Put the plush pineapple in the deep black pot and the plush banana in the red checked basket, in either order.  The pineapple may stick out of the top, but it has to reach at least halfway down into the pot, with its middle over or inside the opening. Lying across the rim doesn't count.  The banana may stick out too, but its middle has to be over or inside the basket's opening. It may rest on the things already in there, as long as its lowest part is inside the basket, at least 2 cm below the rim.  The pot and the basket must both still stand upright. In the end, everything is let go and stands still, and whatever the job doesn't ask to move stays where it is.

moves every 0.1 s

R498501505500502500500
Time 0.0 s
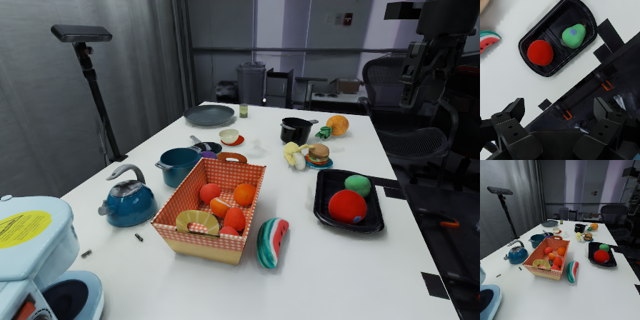C529 R582535363502600496585500553085

R491503521501508500500
R481507545502518499500
R472513575503529499500
R466522606504540498500
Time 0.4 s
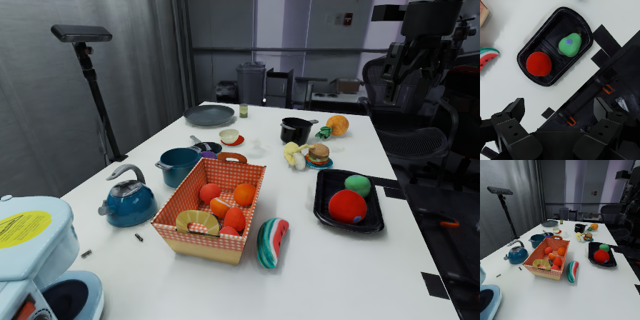C529 R578536372502600497591500542085

R465533635505550498500
R474529612504542498500
R480539629505547498500
R489531596504535498500
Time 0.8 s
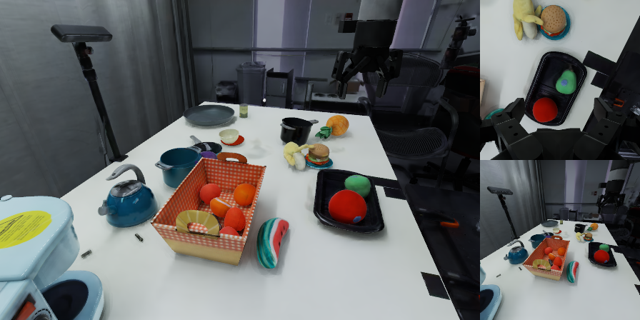C529 R570543401503600501600497505085

R495544617505542498500
R504557636506549498500
R506549613505540499500
R516561627505546499500
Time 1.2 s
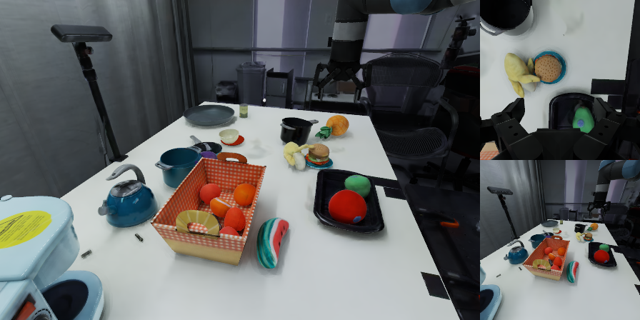C529 R569554430505600504595497470085

R515547592504534499500
R524558603504538499500
R532566607505541499500
R528555586504533499500
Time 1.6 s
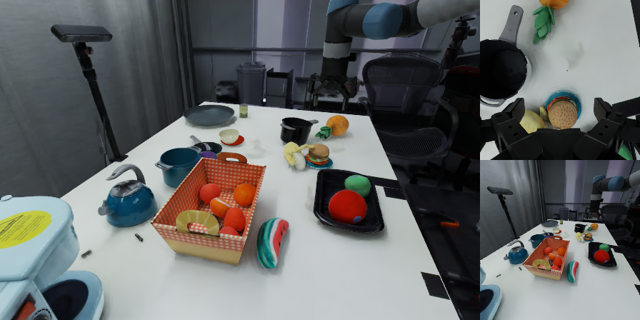C529 R574567455507600506581498441085

R533558584504533499500
R533554573504530499500
R529546559503524499500
R522533541502517499500
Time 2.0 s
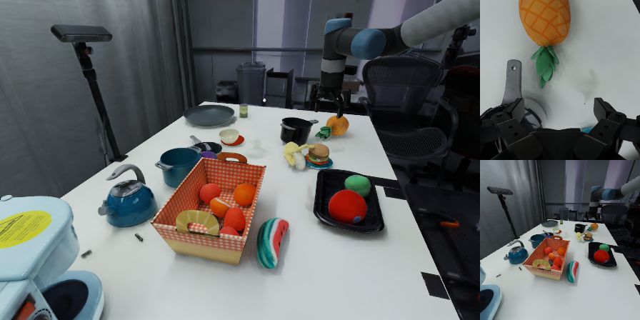C529 R580580473509599507564500423085

R515522525501511499500
R509512513500506500500
R505507506
R503504503
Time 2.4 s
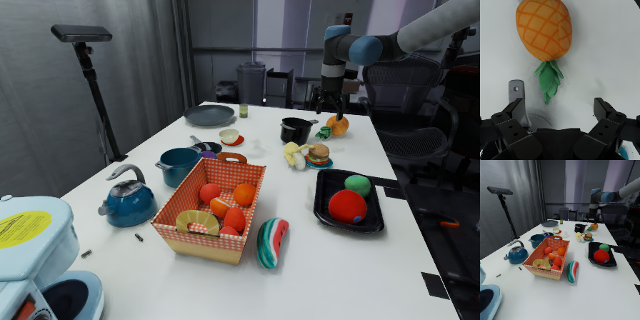C529 R583583477510599507559500419085

R502503501
R501503500
R500502500
hold
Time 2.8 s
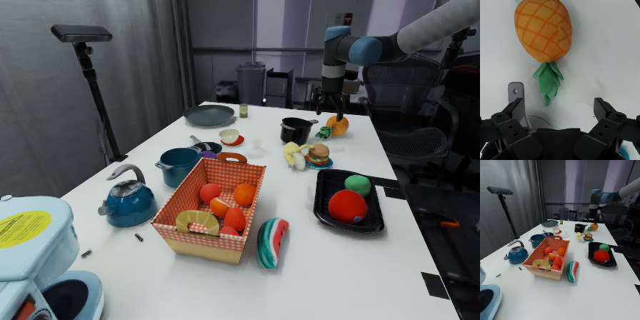C529 R583584478510599507558500419085

hold
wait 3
R501504503
R502508508500501499500
R503512512500502499500
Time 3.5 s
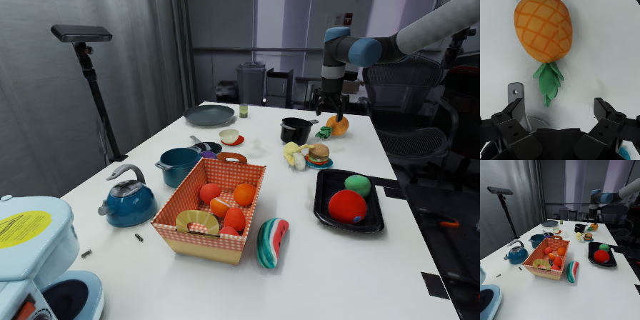C529 R583584478510599507558500419085

R504514515500503499500
R505516516500504500500
R505516516500504500500
R505515516501504500500
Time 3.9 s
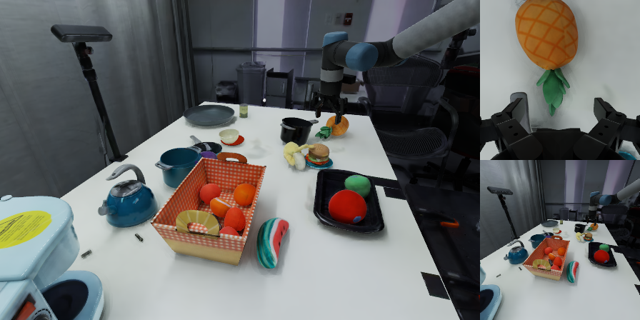C529 R584588482510599506556500417085

R504515512
R503515509
R503515505
R503515503
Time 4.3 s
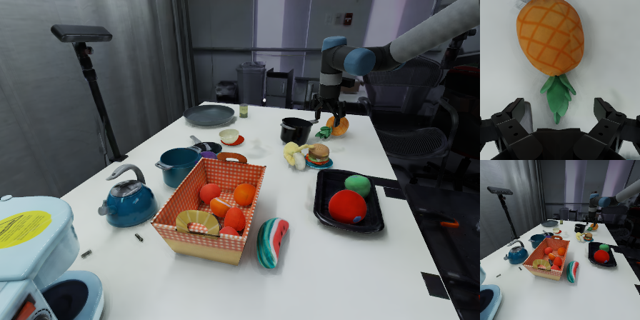C529 R585591484510599507554500416085

R503514502
R502514501
R502513500
R502512499
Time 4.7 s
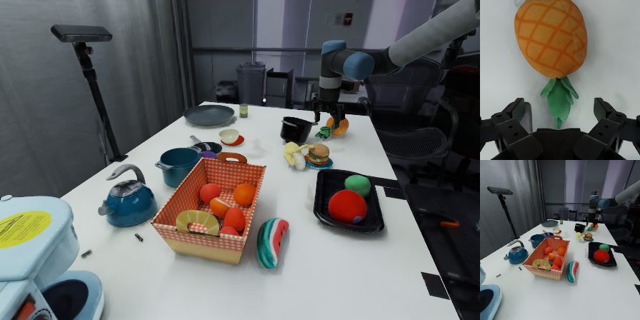C529 R585595485510599507554501416085

R502511499
R502510499
R502509499
R502509499
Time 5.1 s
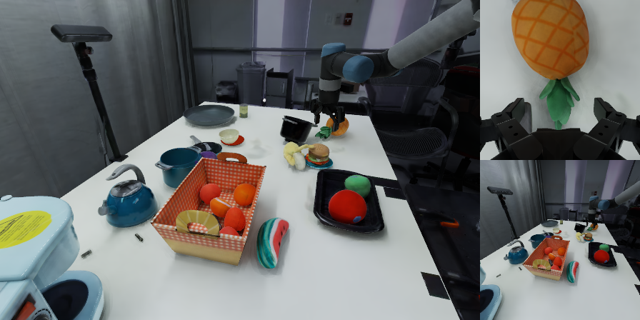C529 R585597485510599507554501416085

R502508499
R502508499
R502507499
R502507499
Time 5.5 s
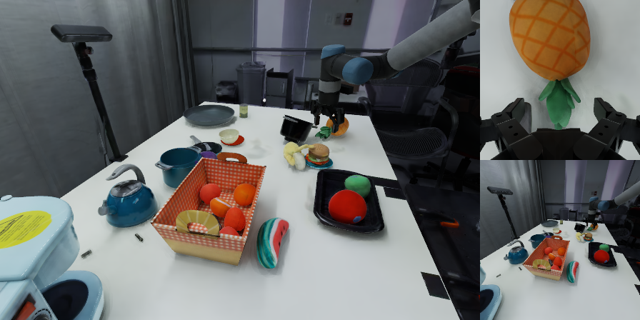C529 R585598485510599507554501416085

R502506499
R502506499
R502506499
R502506498
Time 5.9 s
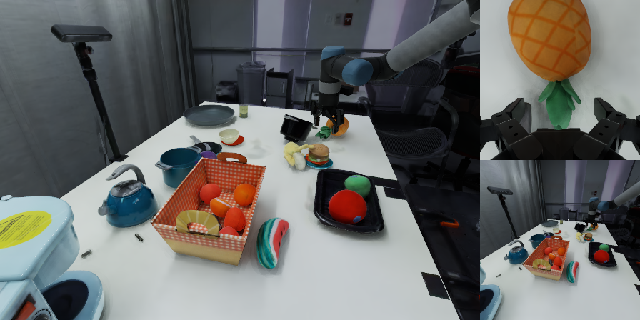C529 R585599485510599507554501416085

R502507498
R502507498
R502507499
R502506499
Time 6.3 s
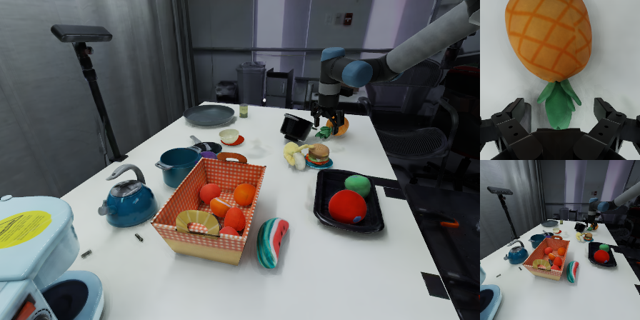C529 R585600485510599507554501416085

R502505499
R502503499
R501503499
R501502499
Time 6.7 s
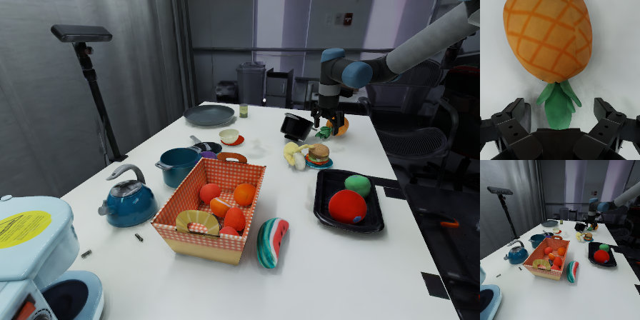C529 R586601485510599507554501416085

R501501499
hold
hold
hold
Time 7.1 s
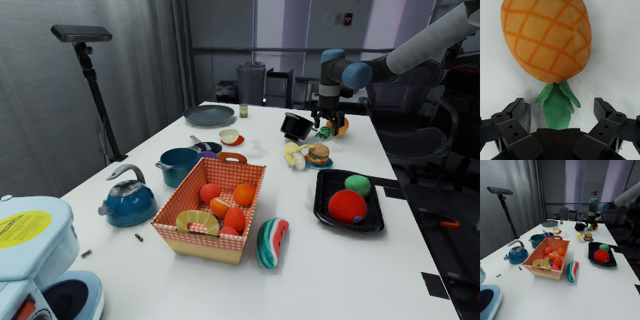C529 R586601485510599507554500416085

hold
hold
R500499500500500500460
R500499500500500500460
R500499500500500500460
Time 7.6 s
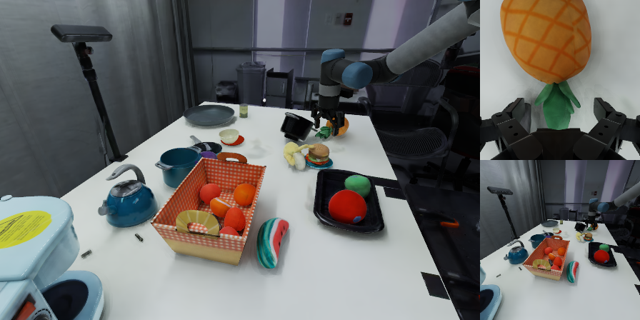C529 R586601485510599507554500416078

hold
R500498500500500500460
R500498500500500500460
R500492500499500500460
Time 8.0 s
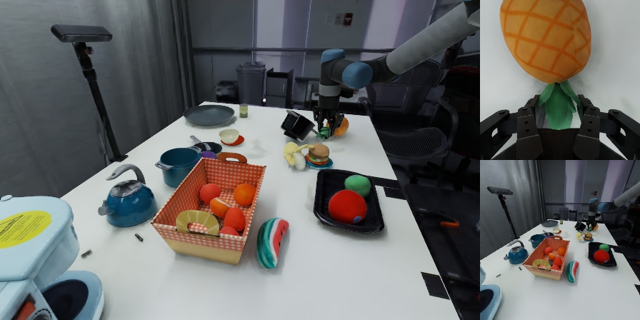C529 R586601485511599507554500416043

R500485501499501500460
R499467501499501500460
R499449501500500500460
R495435500497499505460
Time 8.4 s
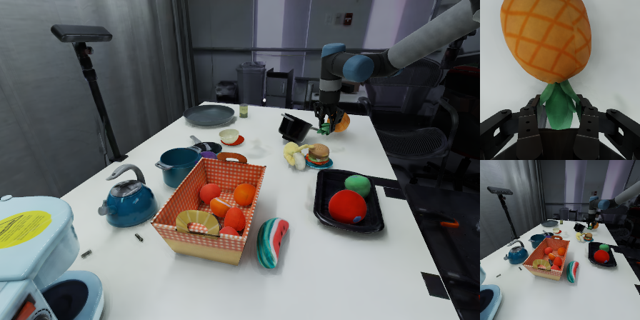C529 R586597485511599506553499416042

R491425498493498510490
R480420494489497516490
R471418491485497521490
R464416488483496524490
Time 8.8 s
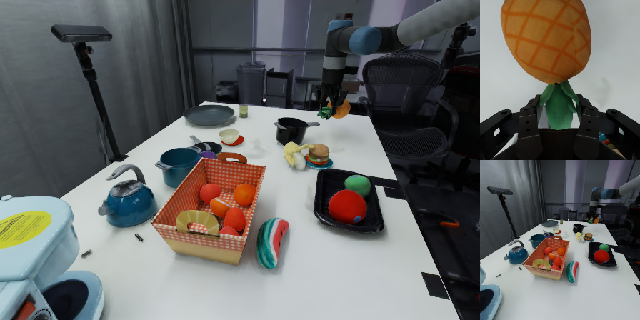C529 R582577483500600497556498417042

R470435490486497520490
R467434489486497520490
R466433489485497521490
R462427487484496523490
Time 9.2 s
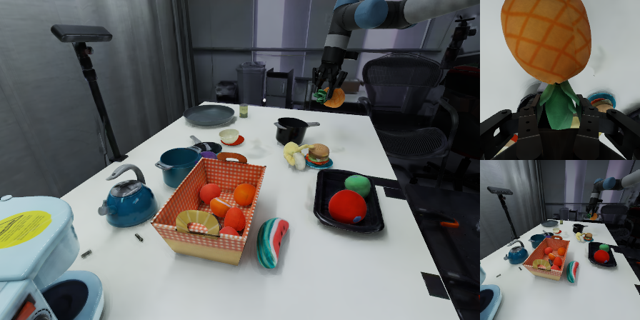C529 R575563481485598485558497419042

R469441490487497519490
R478459493491498513490
R487476497495499508490
R493489499497500504490
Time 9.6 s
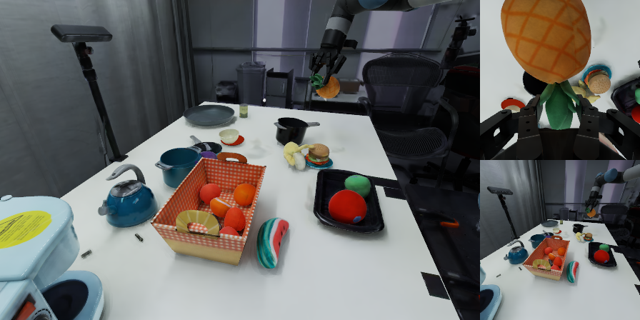C529 R568549478472593475560497420042

R497496501
R498499501
hold
hold
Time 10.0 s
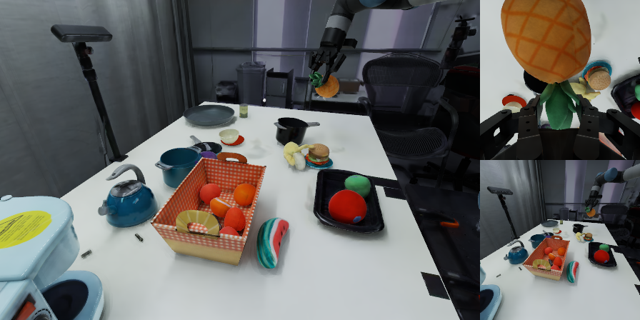C529 R568548478470592474560497420042

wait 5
R495502497498498502490
R479507489492496509490
R459510479485493519490
R439511472478491528490
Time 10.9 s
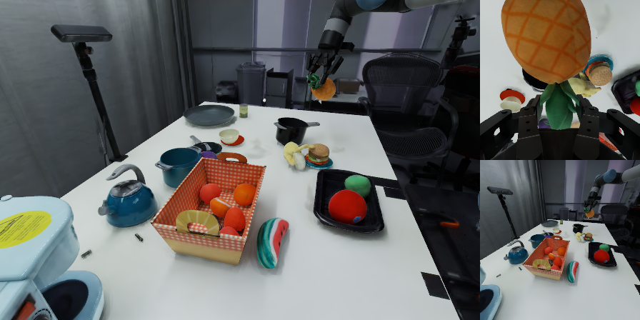C529 R563550476465588467563496422042

R427509470474492535490
R427505474474494536490
R439501481479497530490
R458499488486499521490
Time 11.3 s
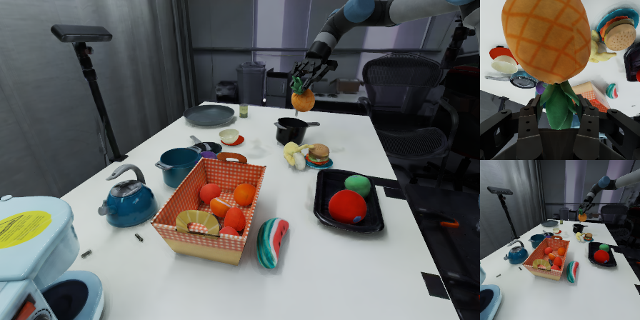C529 R547552470446567449568499427042

R474498494492500513490
R486498497496500507490
R492499498498500503490
R496499498
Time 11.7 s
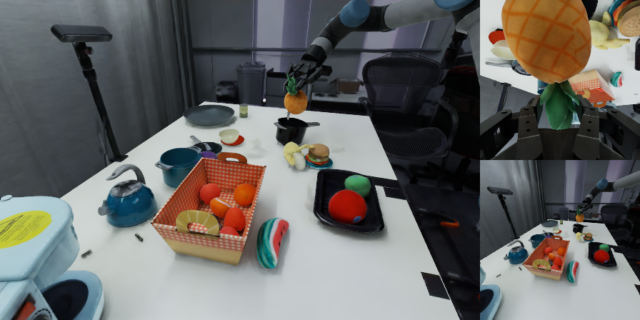C529 R543552469441559446568500426042

R497499498
R498499498
hold
hold
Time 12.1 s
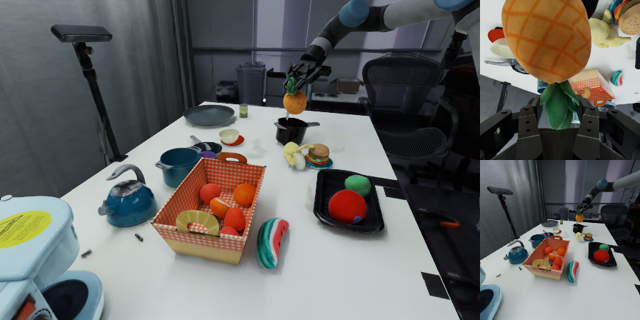C529 R542551468441559445568500427042

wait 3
R500505497
R498510494
R497515491
R497517488
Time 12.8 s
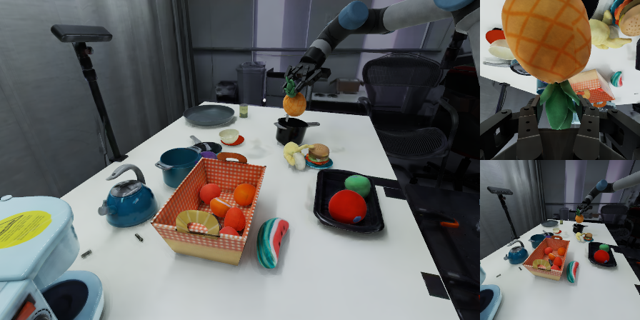C529 R542554467441559445568500427041

R496518487
R497515488
R498516491
R499517494
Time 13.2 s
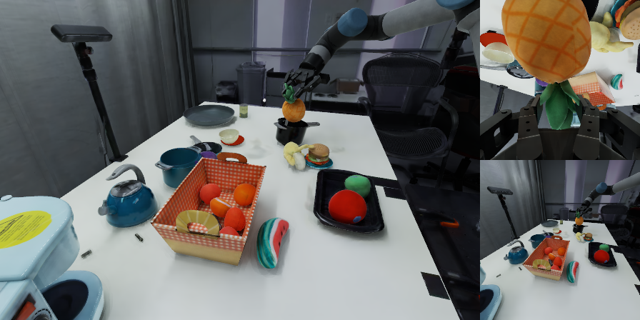C529 R541558465441559445568500427041

R499519496
R500520498
R500521499
R500521499
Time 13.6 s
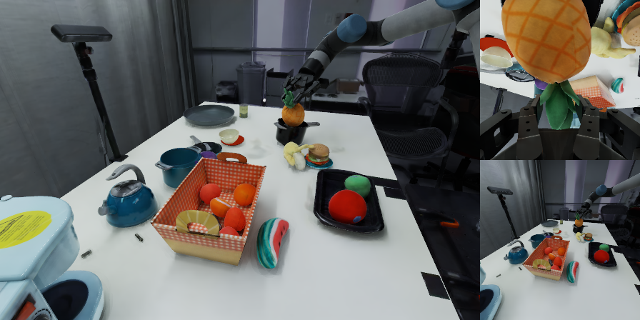C529 R541563464441559445568500427041

R500520499
R500519499
R500517499
R500516499
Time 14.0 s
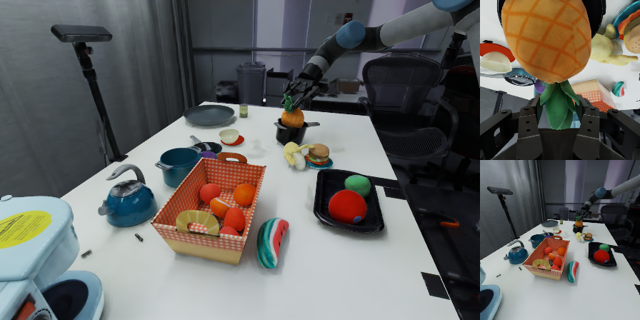C529 R541567464441559445568500427041

R500515499
R500514499
R500513499
R500512499
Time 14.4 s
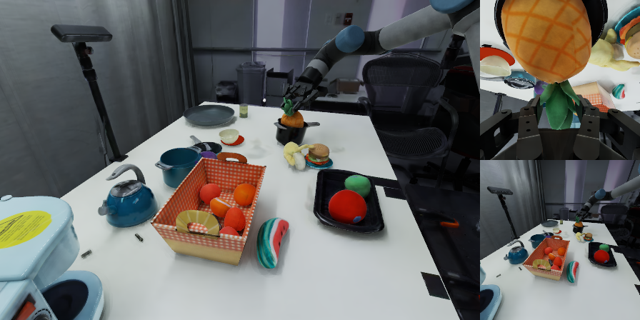C529 R541570464441559445568500427041

R500511499
R500510499
R500509500
R500509500
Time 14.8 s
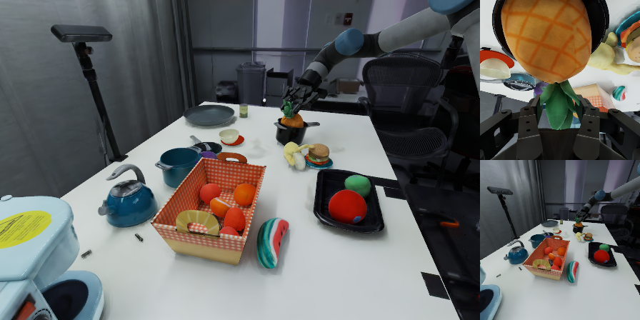C529 R541572464441559445568500427041

R500508500
R500507499
R500507499
R500507499
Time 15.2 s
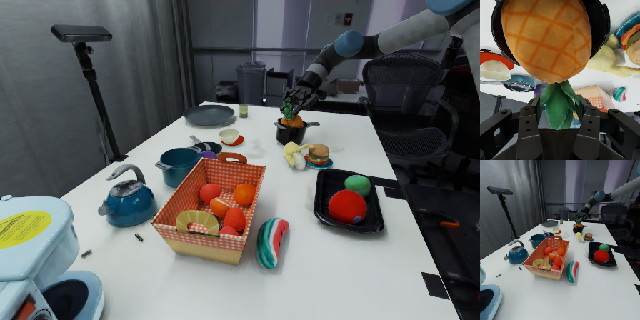C529 R541573464441559445568500427041

R500507499
R500506499
R500506499
R500506499
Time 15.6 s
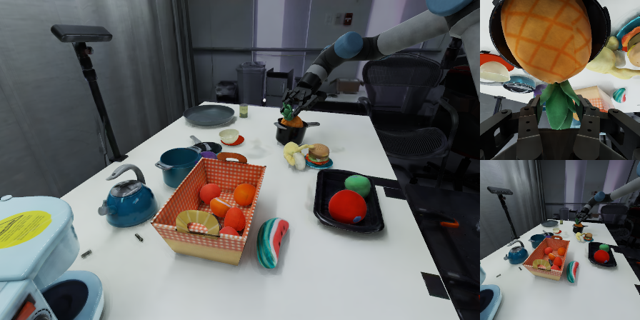C529 R541574464441559445568500427041

R500506499
R500506499
R500507499
R500506499
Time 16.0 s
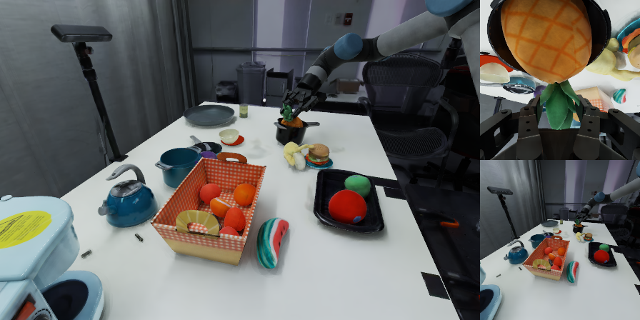C529 R541575464441559445568500427041

R500505499
R500504499
R500503499
R500502500
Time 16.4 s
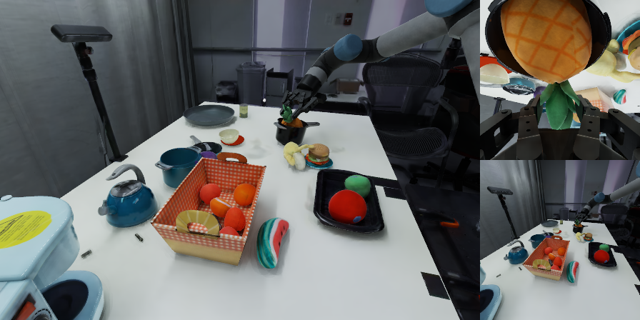C529 R541576464441559445568500427041

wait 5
R503499501
R505499501
R508499502
R509499502
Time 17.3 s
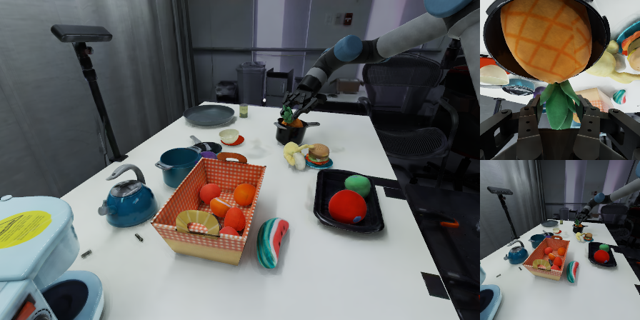C529 R541576464441559445568500427041

R509499502
R509499502
R509498502
R508498502
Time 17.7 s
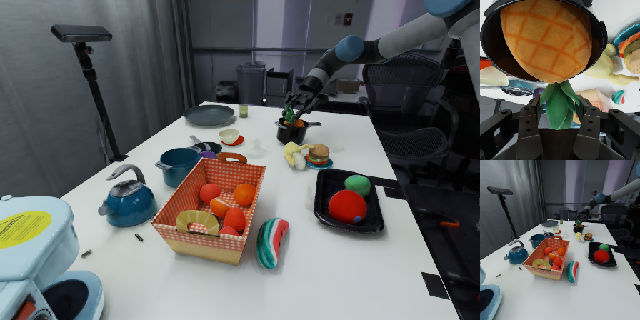C529 R543577464441559445568500427041

R508497502
R507497502
R507496501
R506496501
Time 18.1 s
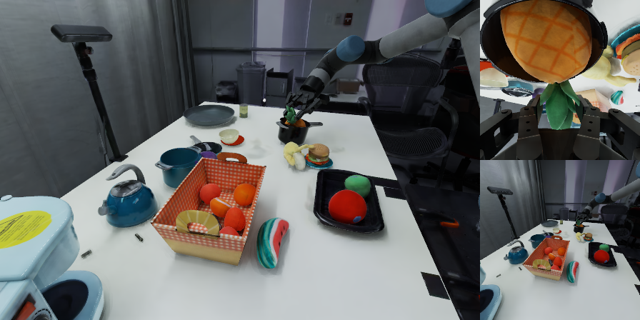C529 R544577465441559445568500427041

R506496501
R506496501
R506497502
R506497502
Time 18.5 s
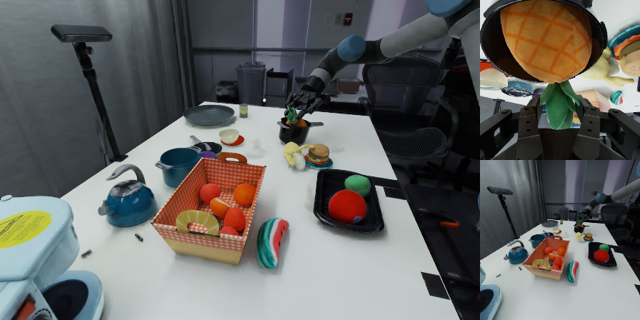C529 R545577465441559445568500427041

R506497502
R506496502
R506496501
R507496501
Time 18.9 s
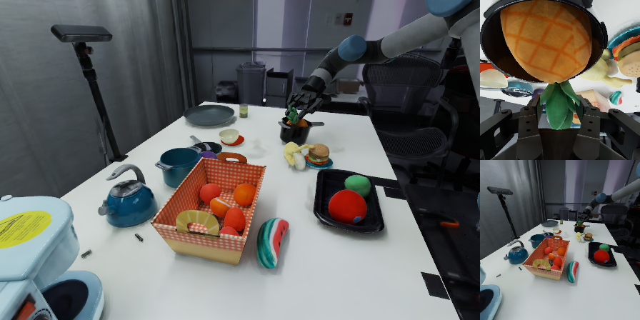C529 R546577465441559445568500427041

R506496501
R505496501
R504496501
R503496501
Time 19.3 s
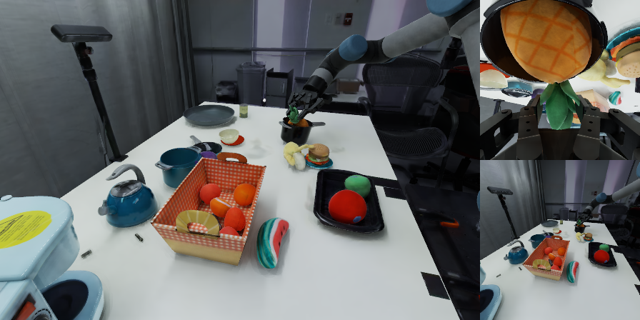C529 R547577465441559445568500427041

R502497501
R501498500
hold
hold
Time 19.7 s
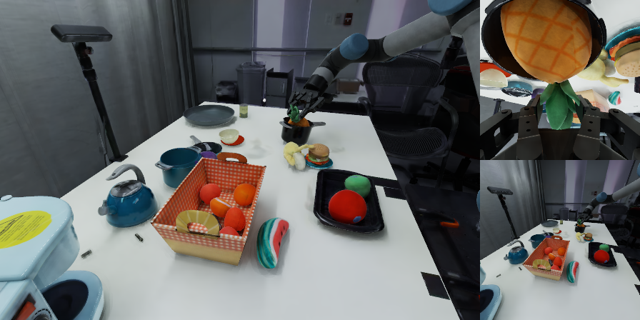C529 R548576465441559445568500427041

hold
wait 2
R499500500500500500532
R499500500500500500532
R499500500500500500532
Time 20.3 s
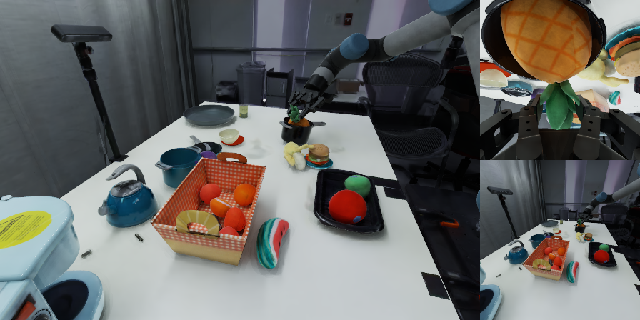C529 R548576465441559445568500427044

R500500500500500500532
R503493503500500500526
R506486506500500500510
R514467514
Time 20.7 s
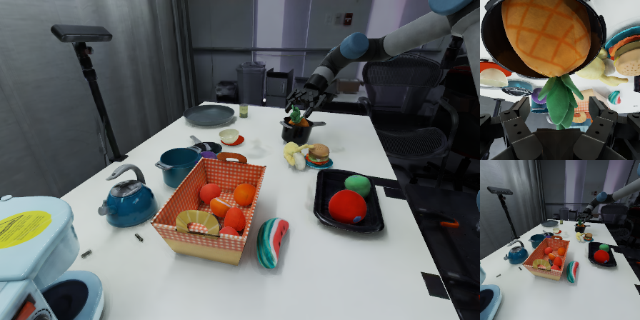C529 R548575466441559445568500427073

R523450521
R519436512507494497500
R513427500513490494500
R505423485518485491500
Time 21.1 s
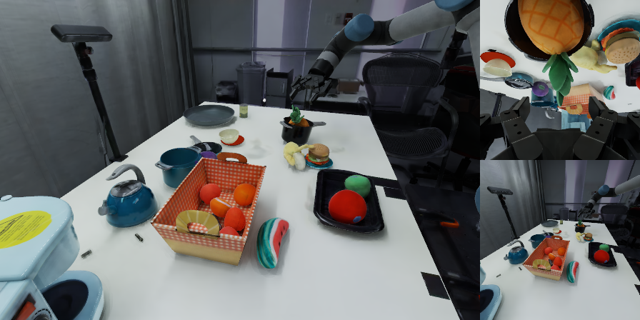C529 R552562469444563446570502429073

R499421473521483489500
R497439476517486491500
R498457482512490493500
R499474489507494496500
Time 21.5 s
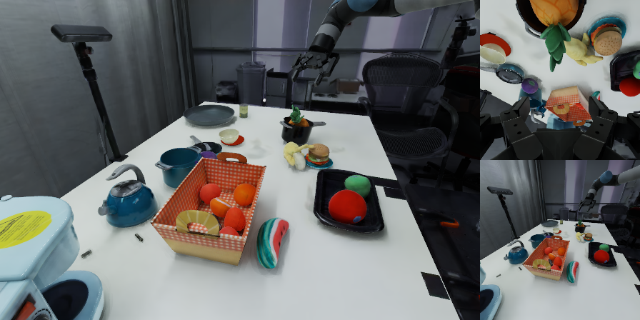C529 R552547464455573449578506438073

R499486494504497498500
R500493497
R500496498
R500498499
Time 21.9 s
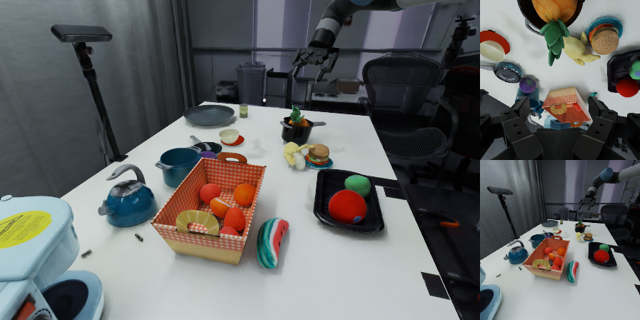C529 R552544462457576451580506440073

hold
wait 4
R499505498501499499500
R497515492503494496500
R493530483507487491500
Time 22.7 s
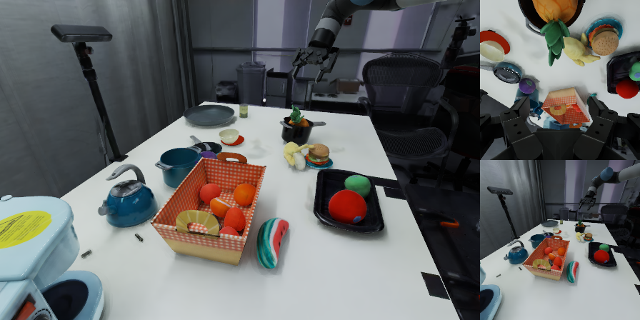C529 R551545462459577451581506442073

R490546473512479486500
R488560465517472481500
R487570461522466477500
R486574460526462474500
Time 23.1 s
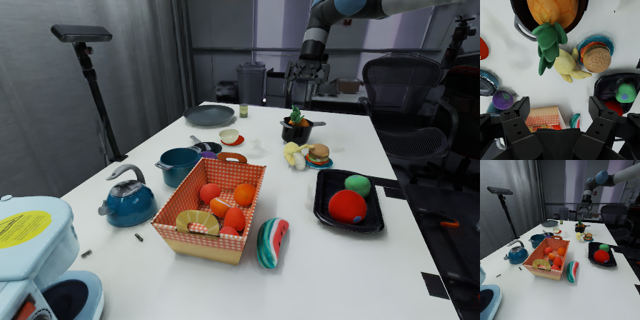C529 R549557454480588456592501460073

R485572463529460473500
R485565466531461473500
R484556471531463475500
R485545476529467478500
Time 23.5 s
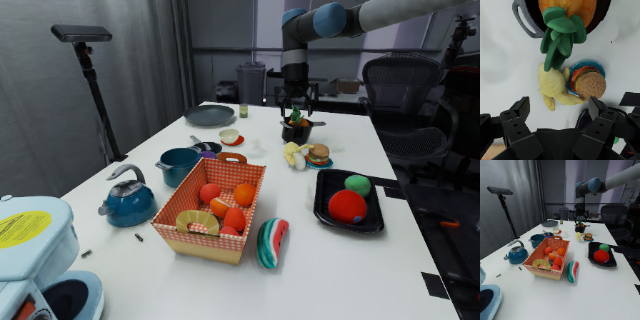C529 R545573446512597479599486490073

R486533480525473482500
R489523486518480487500
R493515490512487491500
R496509494507492495500
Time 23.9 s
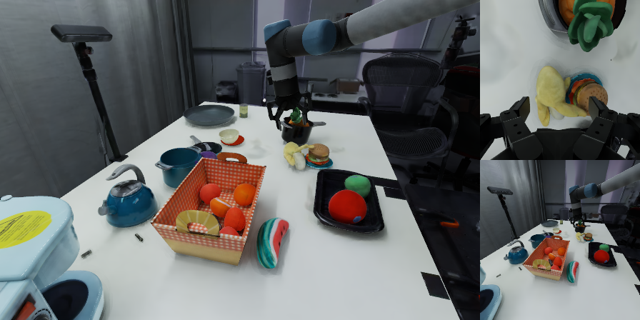C529 R542579442525597499597475505073

R499506496503496497500
R500505498501498498500
R501504499
R501503499
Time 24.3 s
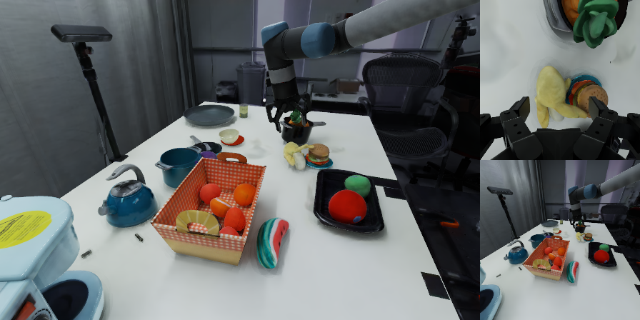C529 R542579442527596502596473507073

R501503499
R500502500
hold
hold
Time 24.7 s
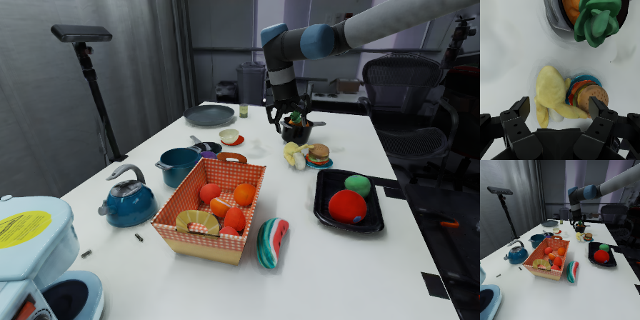C529 R542580441528596502596472507073

hold
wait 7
R501506499500498500500
R501512498500496500500
R502518498500494500500
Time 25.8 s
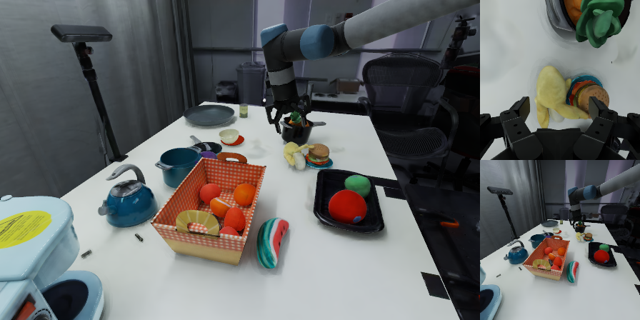C529 R542581441527596502596473508073

R502522497500493500500
R502525496500492500500
R501525496500492500500
R501525495500492500500
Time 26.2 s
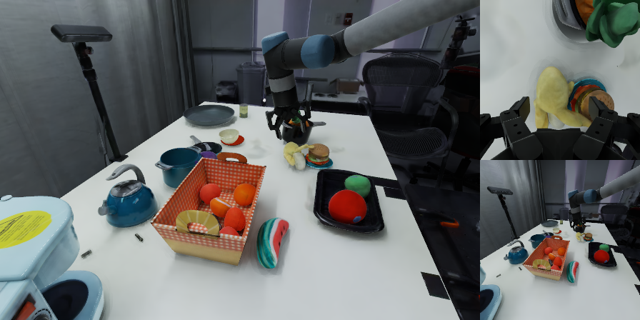C529 R542586441527596504595473514073

R501519496500494500500
R501518496500496500500
R501517497
R502517497
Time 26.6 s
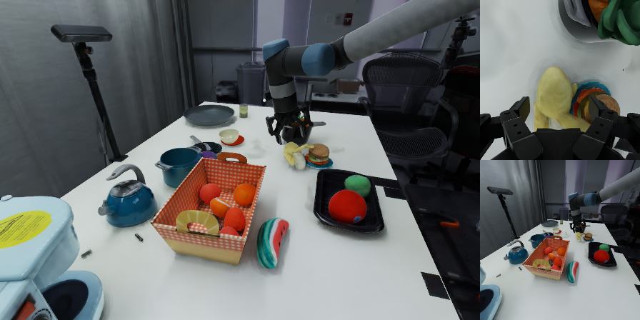C529 R543590441526596505595473517073

R502517498
R502516498
R502515498
R502514499
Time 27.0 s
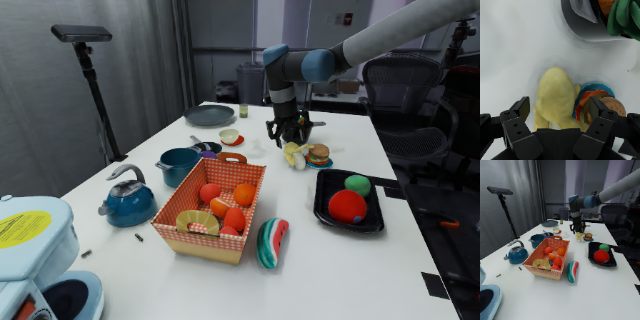C529 R543593441526596505595473517073

R502513499500499499500
R502512499
R502511499
R502510499
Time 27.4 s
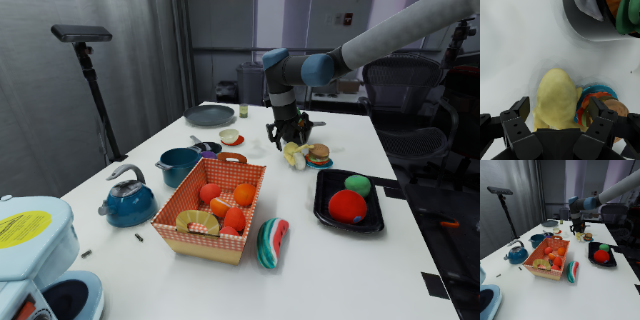C529 R543596441527596505595473518073

R502509499
R501508499
R501508499
R501507499
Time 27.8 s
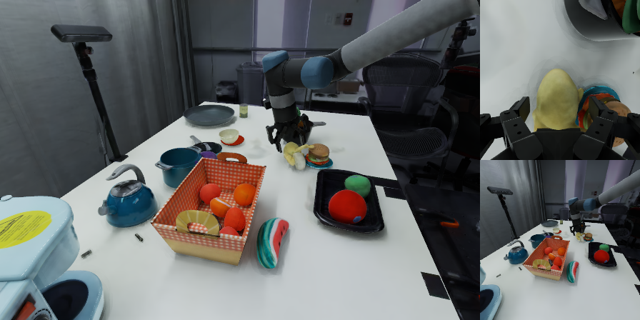C529 R543597441527596505595473518073

R502507498
R502507498
R502507498500499500500
R502507499
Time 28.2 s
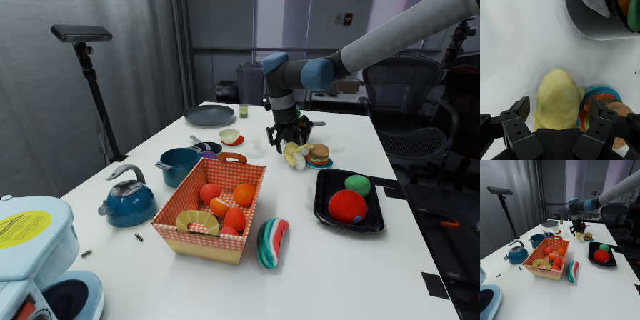C529 R543598441527596505595473518073

R502507499
R502507499
R502507499
R502506499
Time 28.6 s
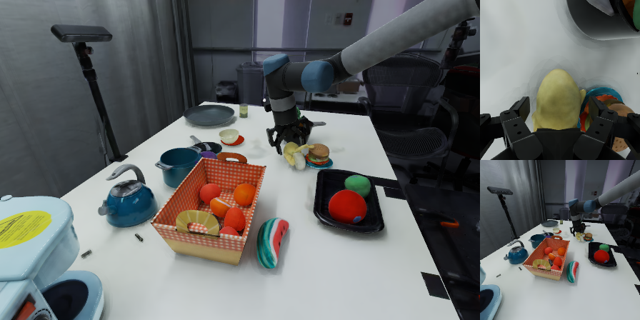C529 R543599441526596506595473518073

R501506499
R501505499
R501504499
R501504499
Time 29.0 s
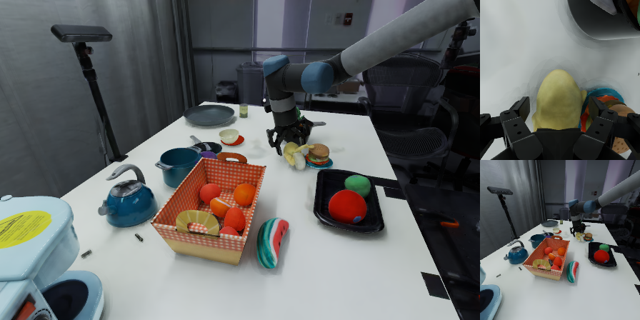C529 R544600441526596506595473518073

R501503499
R501503499
R501502499
hold
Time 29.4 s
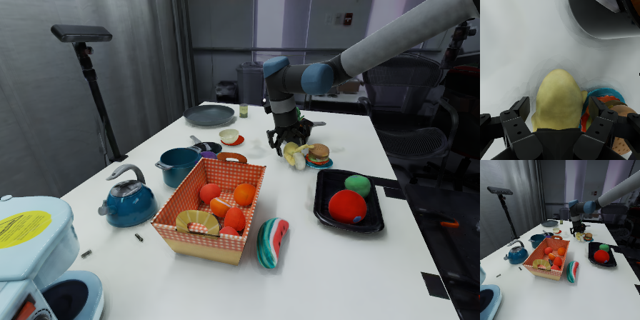C529 R544601440527596505594473519073

hold
hold
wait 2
R500499500500500500460
R500499500500500500460
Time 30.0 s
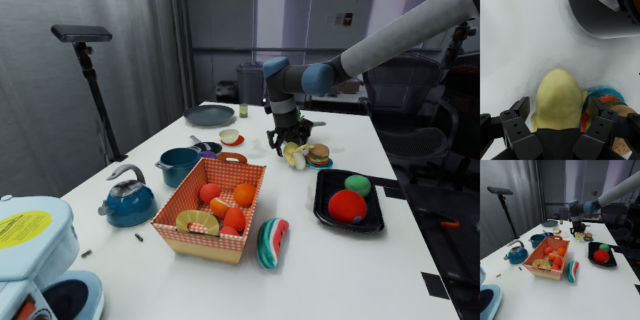C529 R544601440527596505594473519073

R500499500500500500460
R500498500
R500498500500500500460
R500498500500500500460
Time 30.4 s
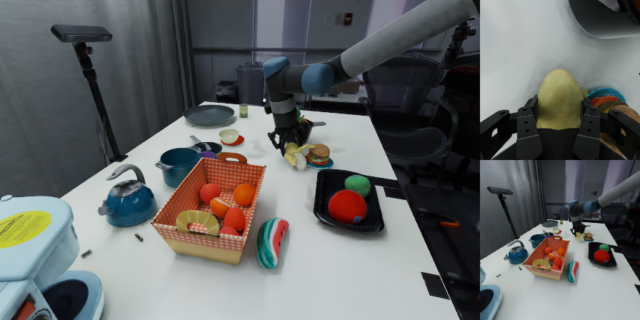C529 R544601440527596505594473519045

R500492500500499500460
R500486500500499500460
R499466500501500501490
R498447499502501502490
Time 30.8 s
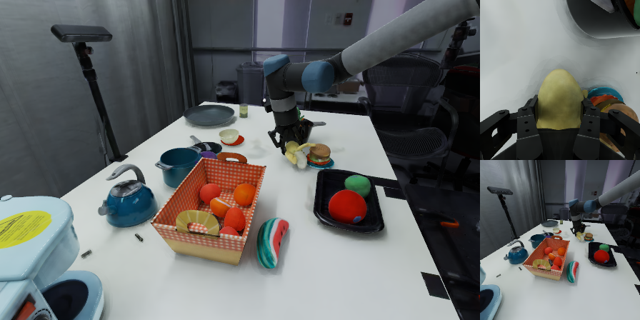C529 R544598440527596505594473519045

R492430492507506507490
R487420486511510511490
R480414477516514515490
R483432480513512513490
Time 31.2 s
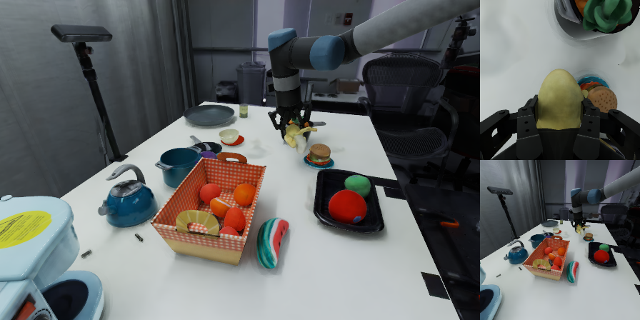C529 R542581438521597511597478511045

R480432475515513514490
R478430472516514515490
R475424468517516517490
R480439474514513514490
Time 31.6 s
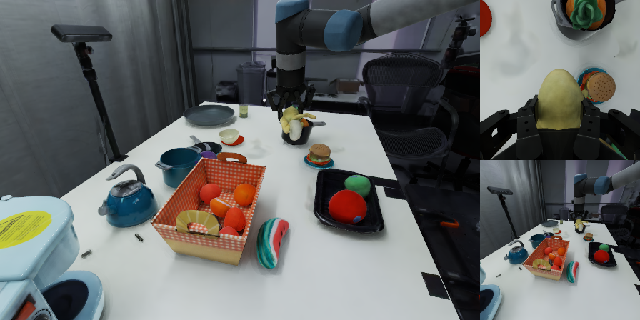C529 R537565431511597522599490497045

R486456481510509510490
R492473489506505506490
R496485494503503503490
R498492497
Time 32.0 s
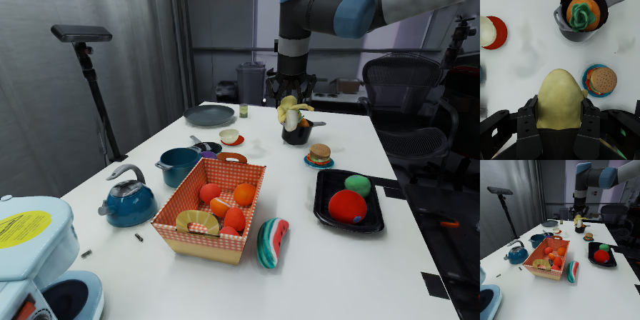C529 R534557428506596527600496491045

R499495498
R499496499
R500498500
hold
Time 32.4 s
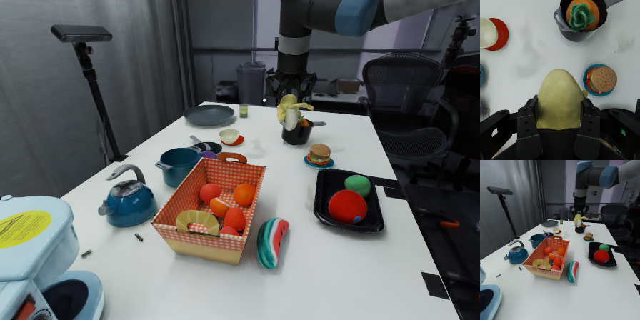C529 R534556427506596528599497490045

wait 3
R495501497
R481502486500501500490
R460504470501503499490
R437507448502505499490
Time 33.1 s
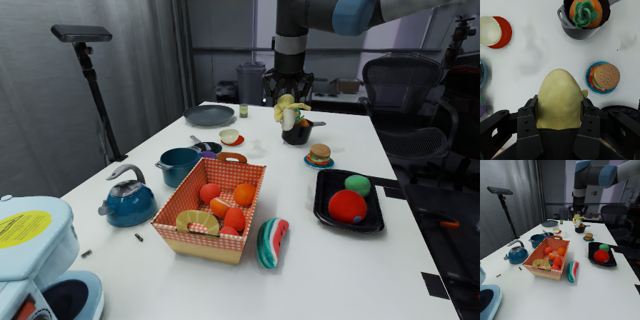C529 R530556425506596528599497489045

R417510425503507499490
R404514402505508499490
R423513418504506499490
R421515403505507499490
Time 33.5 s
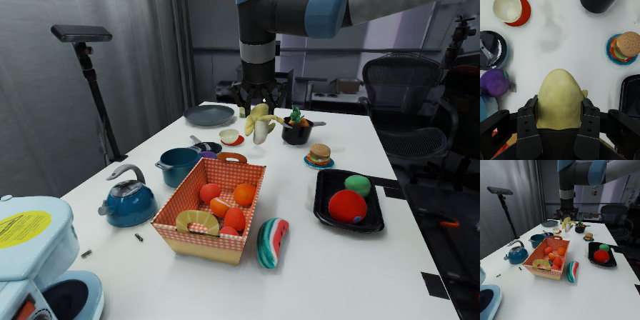C529 R510557405508595531599497483045

R422517392506506499490
R440515412505505499490
R440517401506505500490
R447517399507505501490
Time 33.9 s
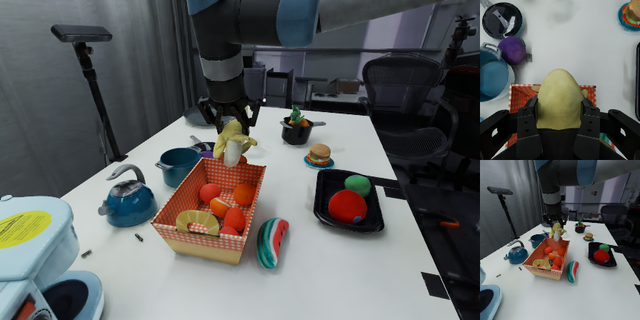C529 R495560385510594534598497479045

R453517402507505501490
R463515417506504501490
R476512442504502501490
R486509465
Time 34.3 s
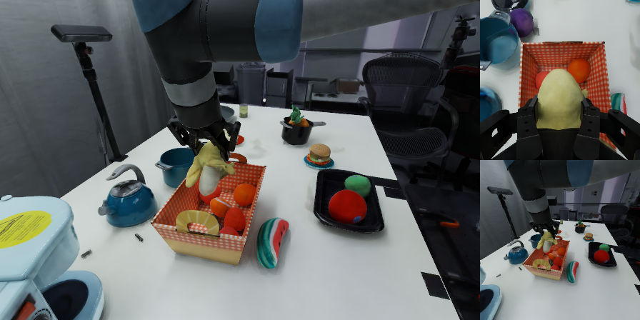C529 R485563362510592539597500475045

R493507481
R497505491
R498505496
R499504498
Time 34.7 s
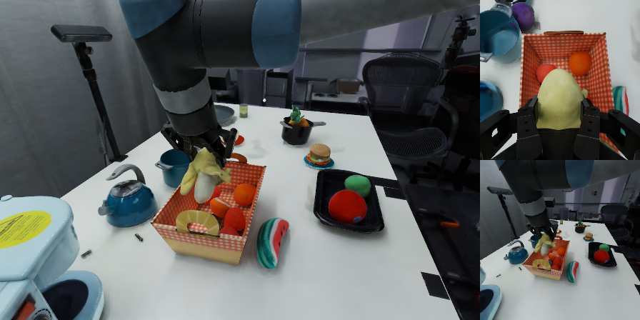C529 R483564359509591540597501475045

R500503500
hold
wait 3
R500505500
R500511500
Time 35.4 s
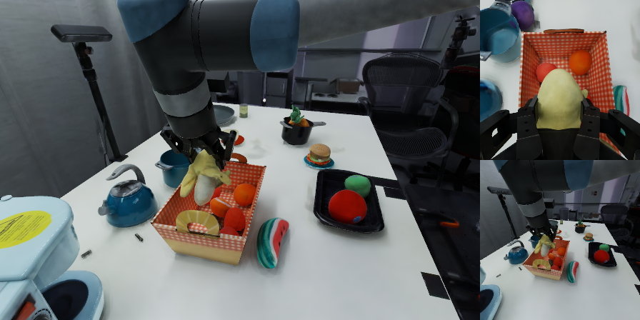C529 R483565358510591540597500476045

R499517499
R498521499
R498524498
R498525498
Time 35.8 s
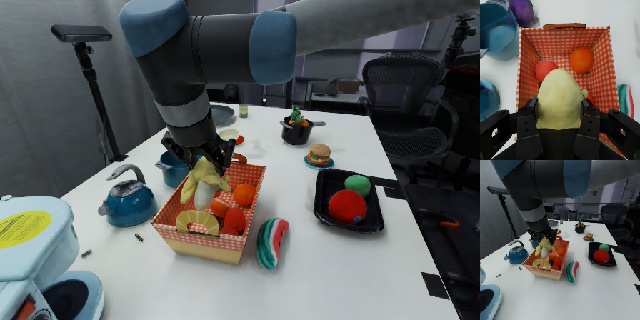C529 R483569358510591540597500475045

R498526497
R498525496
R499521497
R499520497
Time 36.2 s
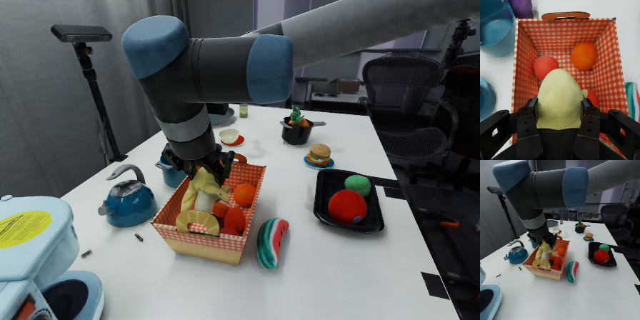C529 R482575358510591540597500475045

R499519498
R500518498
R500518498
R500517498
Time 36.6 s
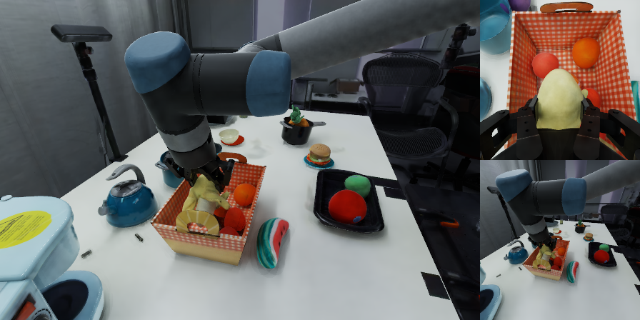C529 R482579358510591540597500475045

R500515498
R500514498
R500513498
R500512498
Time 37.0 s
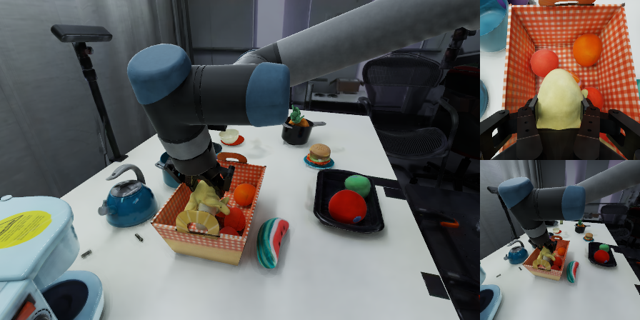C529 R482582358510591540597500475045

R500511498
R500510498
R500509498
R500508499
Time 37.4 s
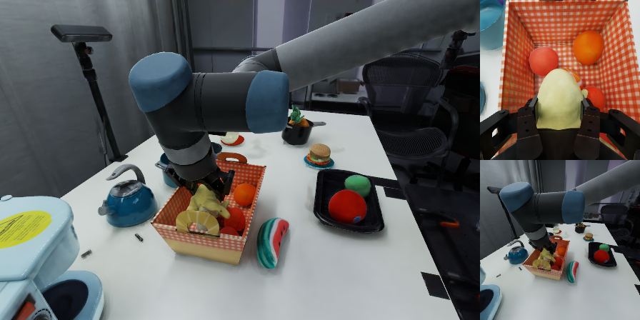C529 R482584358510591540597500475045

R500508499
R500507499
R500507499
R500506499
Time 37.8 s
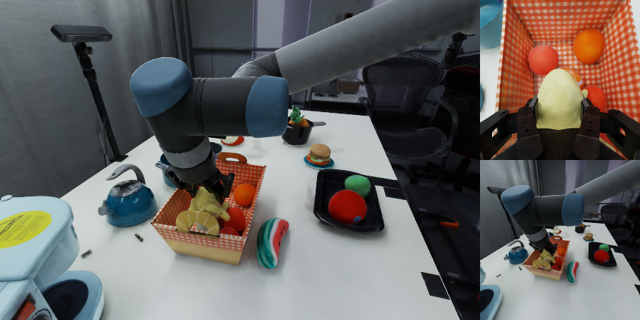C529 R482586358510591540597500475045

R500506499
R500505499
R500505499
R500505499
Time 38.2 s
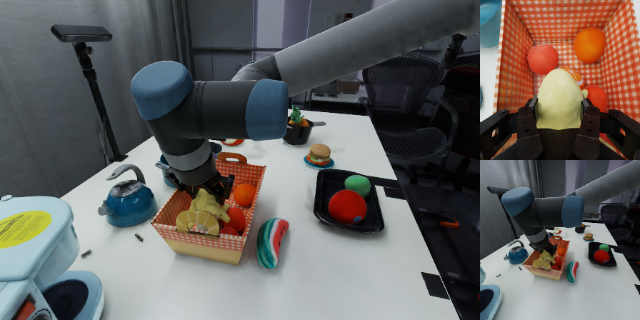C529 R482587358510591540597500475045

R500506499
R500506499
R500506499
R500505499
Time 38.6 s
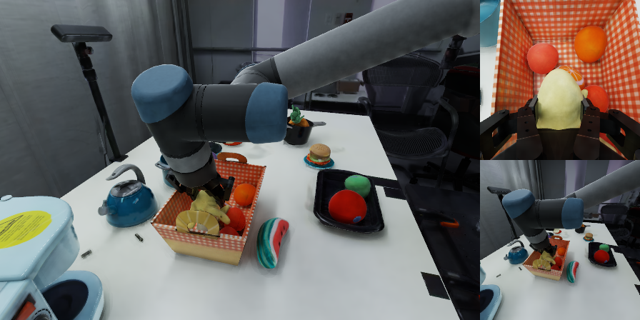C529 R482588358510591540597500475045

R500504499
R500503499
R500503499
R500502499
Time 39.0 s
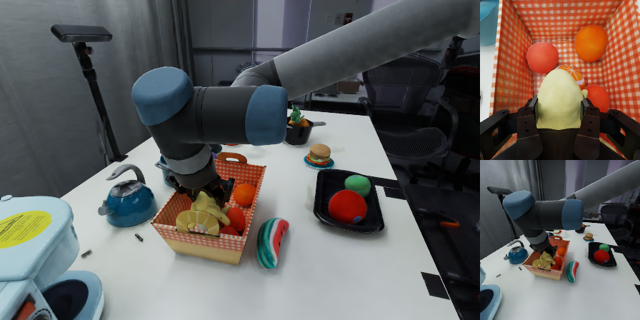C529 R482589358510591540597500475045

R500501499
R500501499
hold
hold
R500499499500500500529
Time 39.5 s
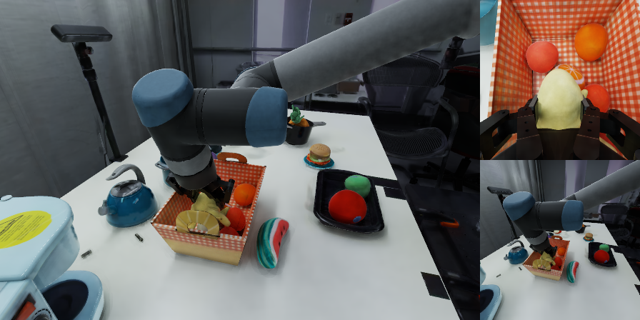C529 R482589357510591540597500475045

R500499500500500500529
R500499500500500500529
R500499500500500500529
R500492500500500500523
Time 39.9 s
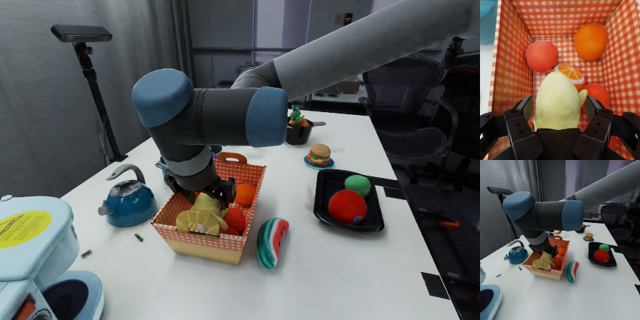C529 R482589357510591540597500475066

R500485500500500500508
R500468500
R500452500
R499440500492500502500
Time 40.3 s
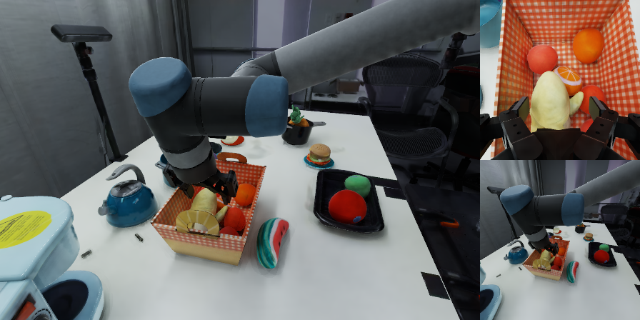C529 R483584357510591539597500475074

R499432499484500504500
R498429499477501506500
R498427499472501508500
R499430500470501509500
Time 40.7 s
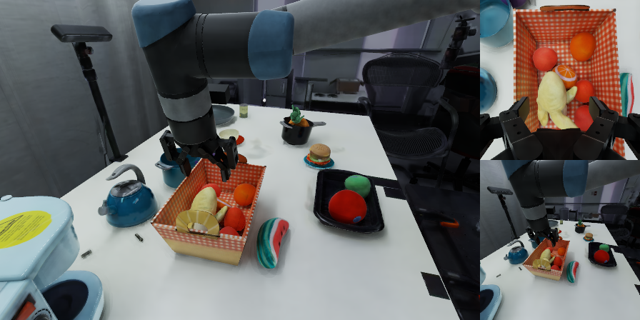C529 R482569356507597523597499475074

R499432500469500509500
R499448501476500508500
R499463501484500506500
R499476502491500504500
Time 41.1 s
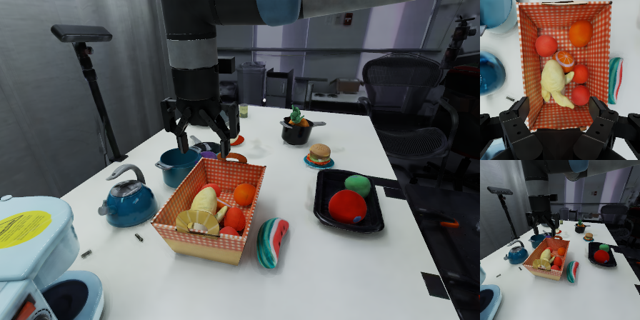C529 R482557356502600502597499475074

R500485502496500502500
R500490502
R500492502
R500494502
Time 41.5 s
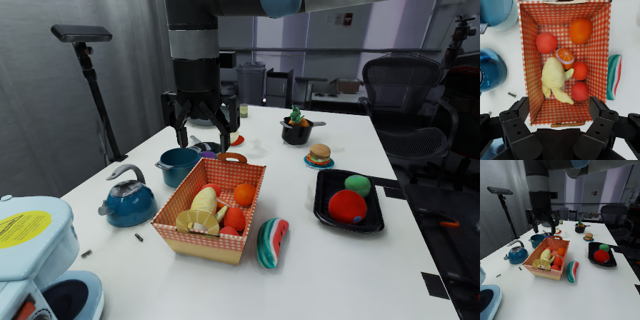C529 R482555356501600499597499475074

R500496502
R500498501
hold
hold
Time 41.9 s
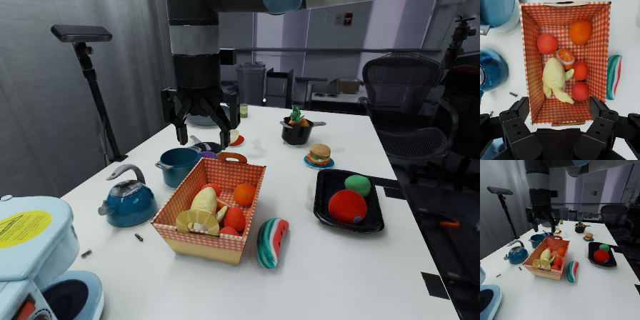C529 R482554357500600500597499475074

hold
hold
hold
hold
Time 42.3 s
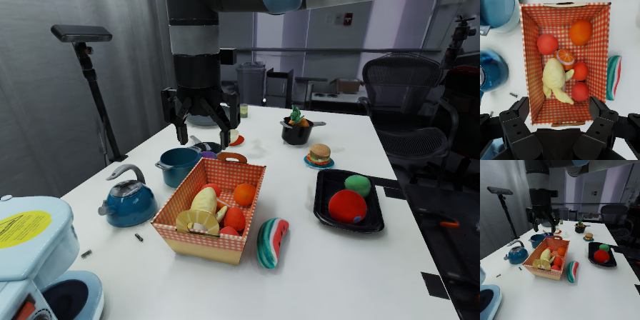C529 R482554357500600500597499475074

hold
hold
hold
hold
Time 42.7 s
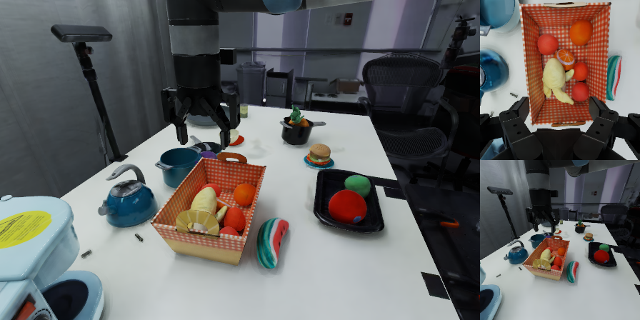C529 R482554357500600500597500475074

hold
hold
hold
hold
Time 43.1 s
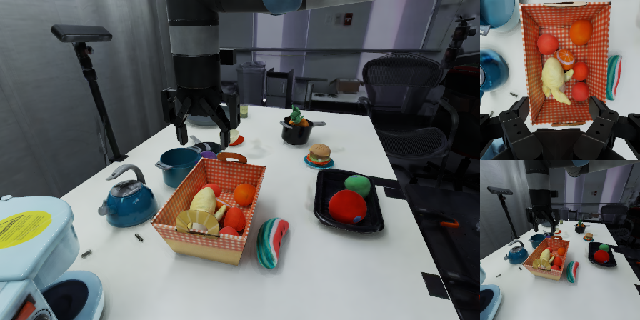C529 R482554357500600500597500475074

done
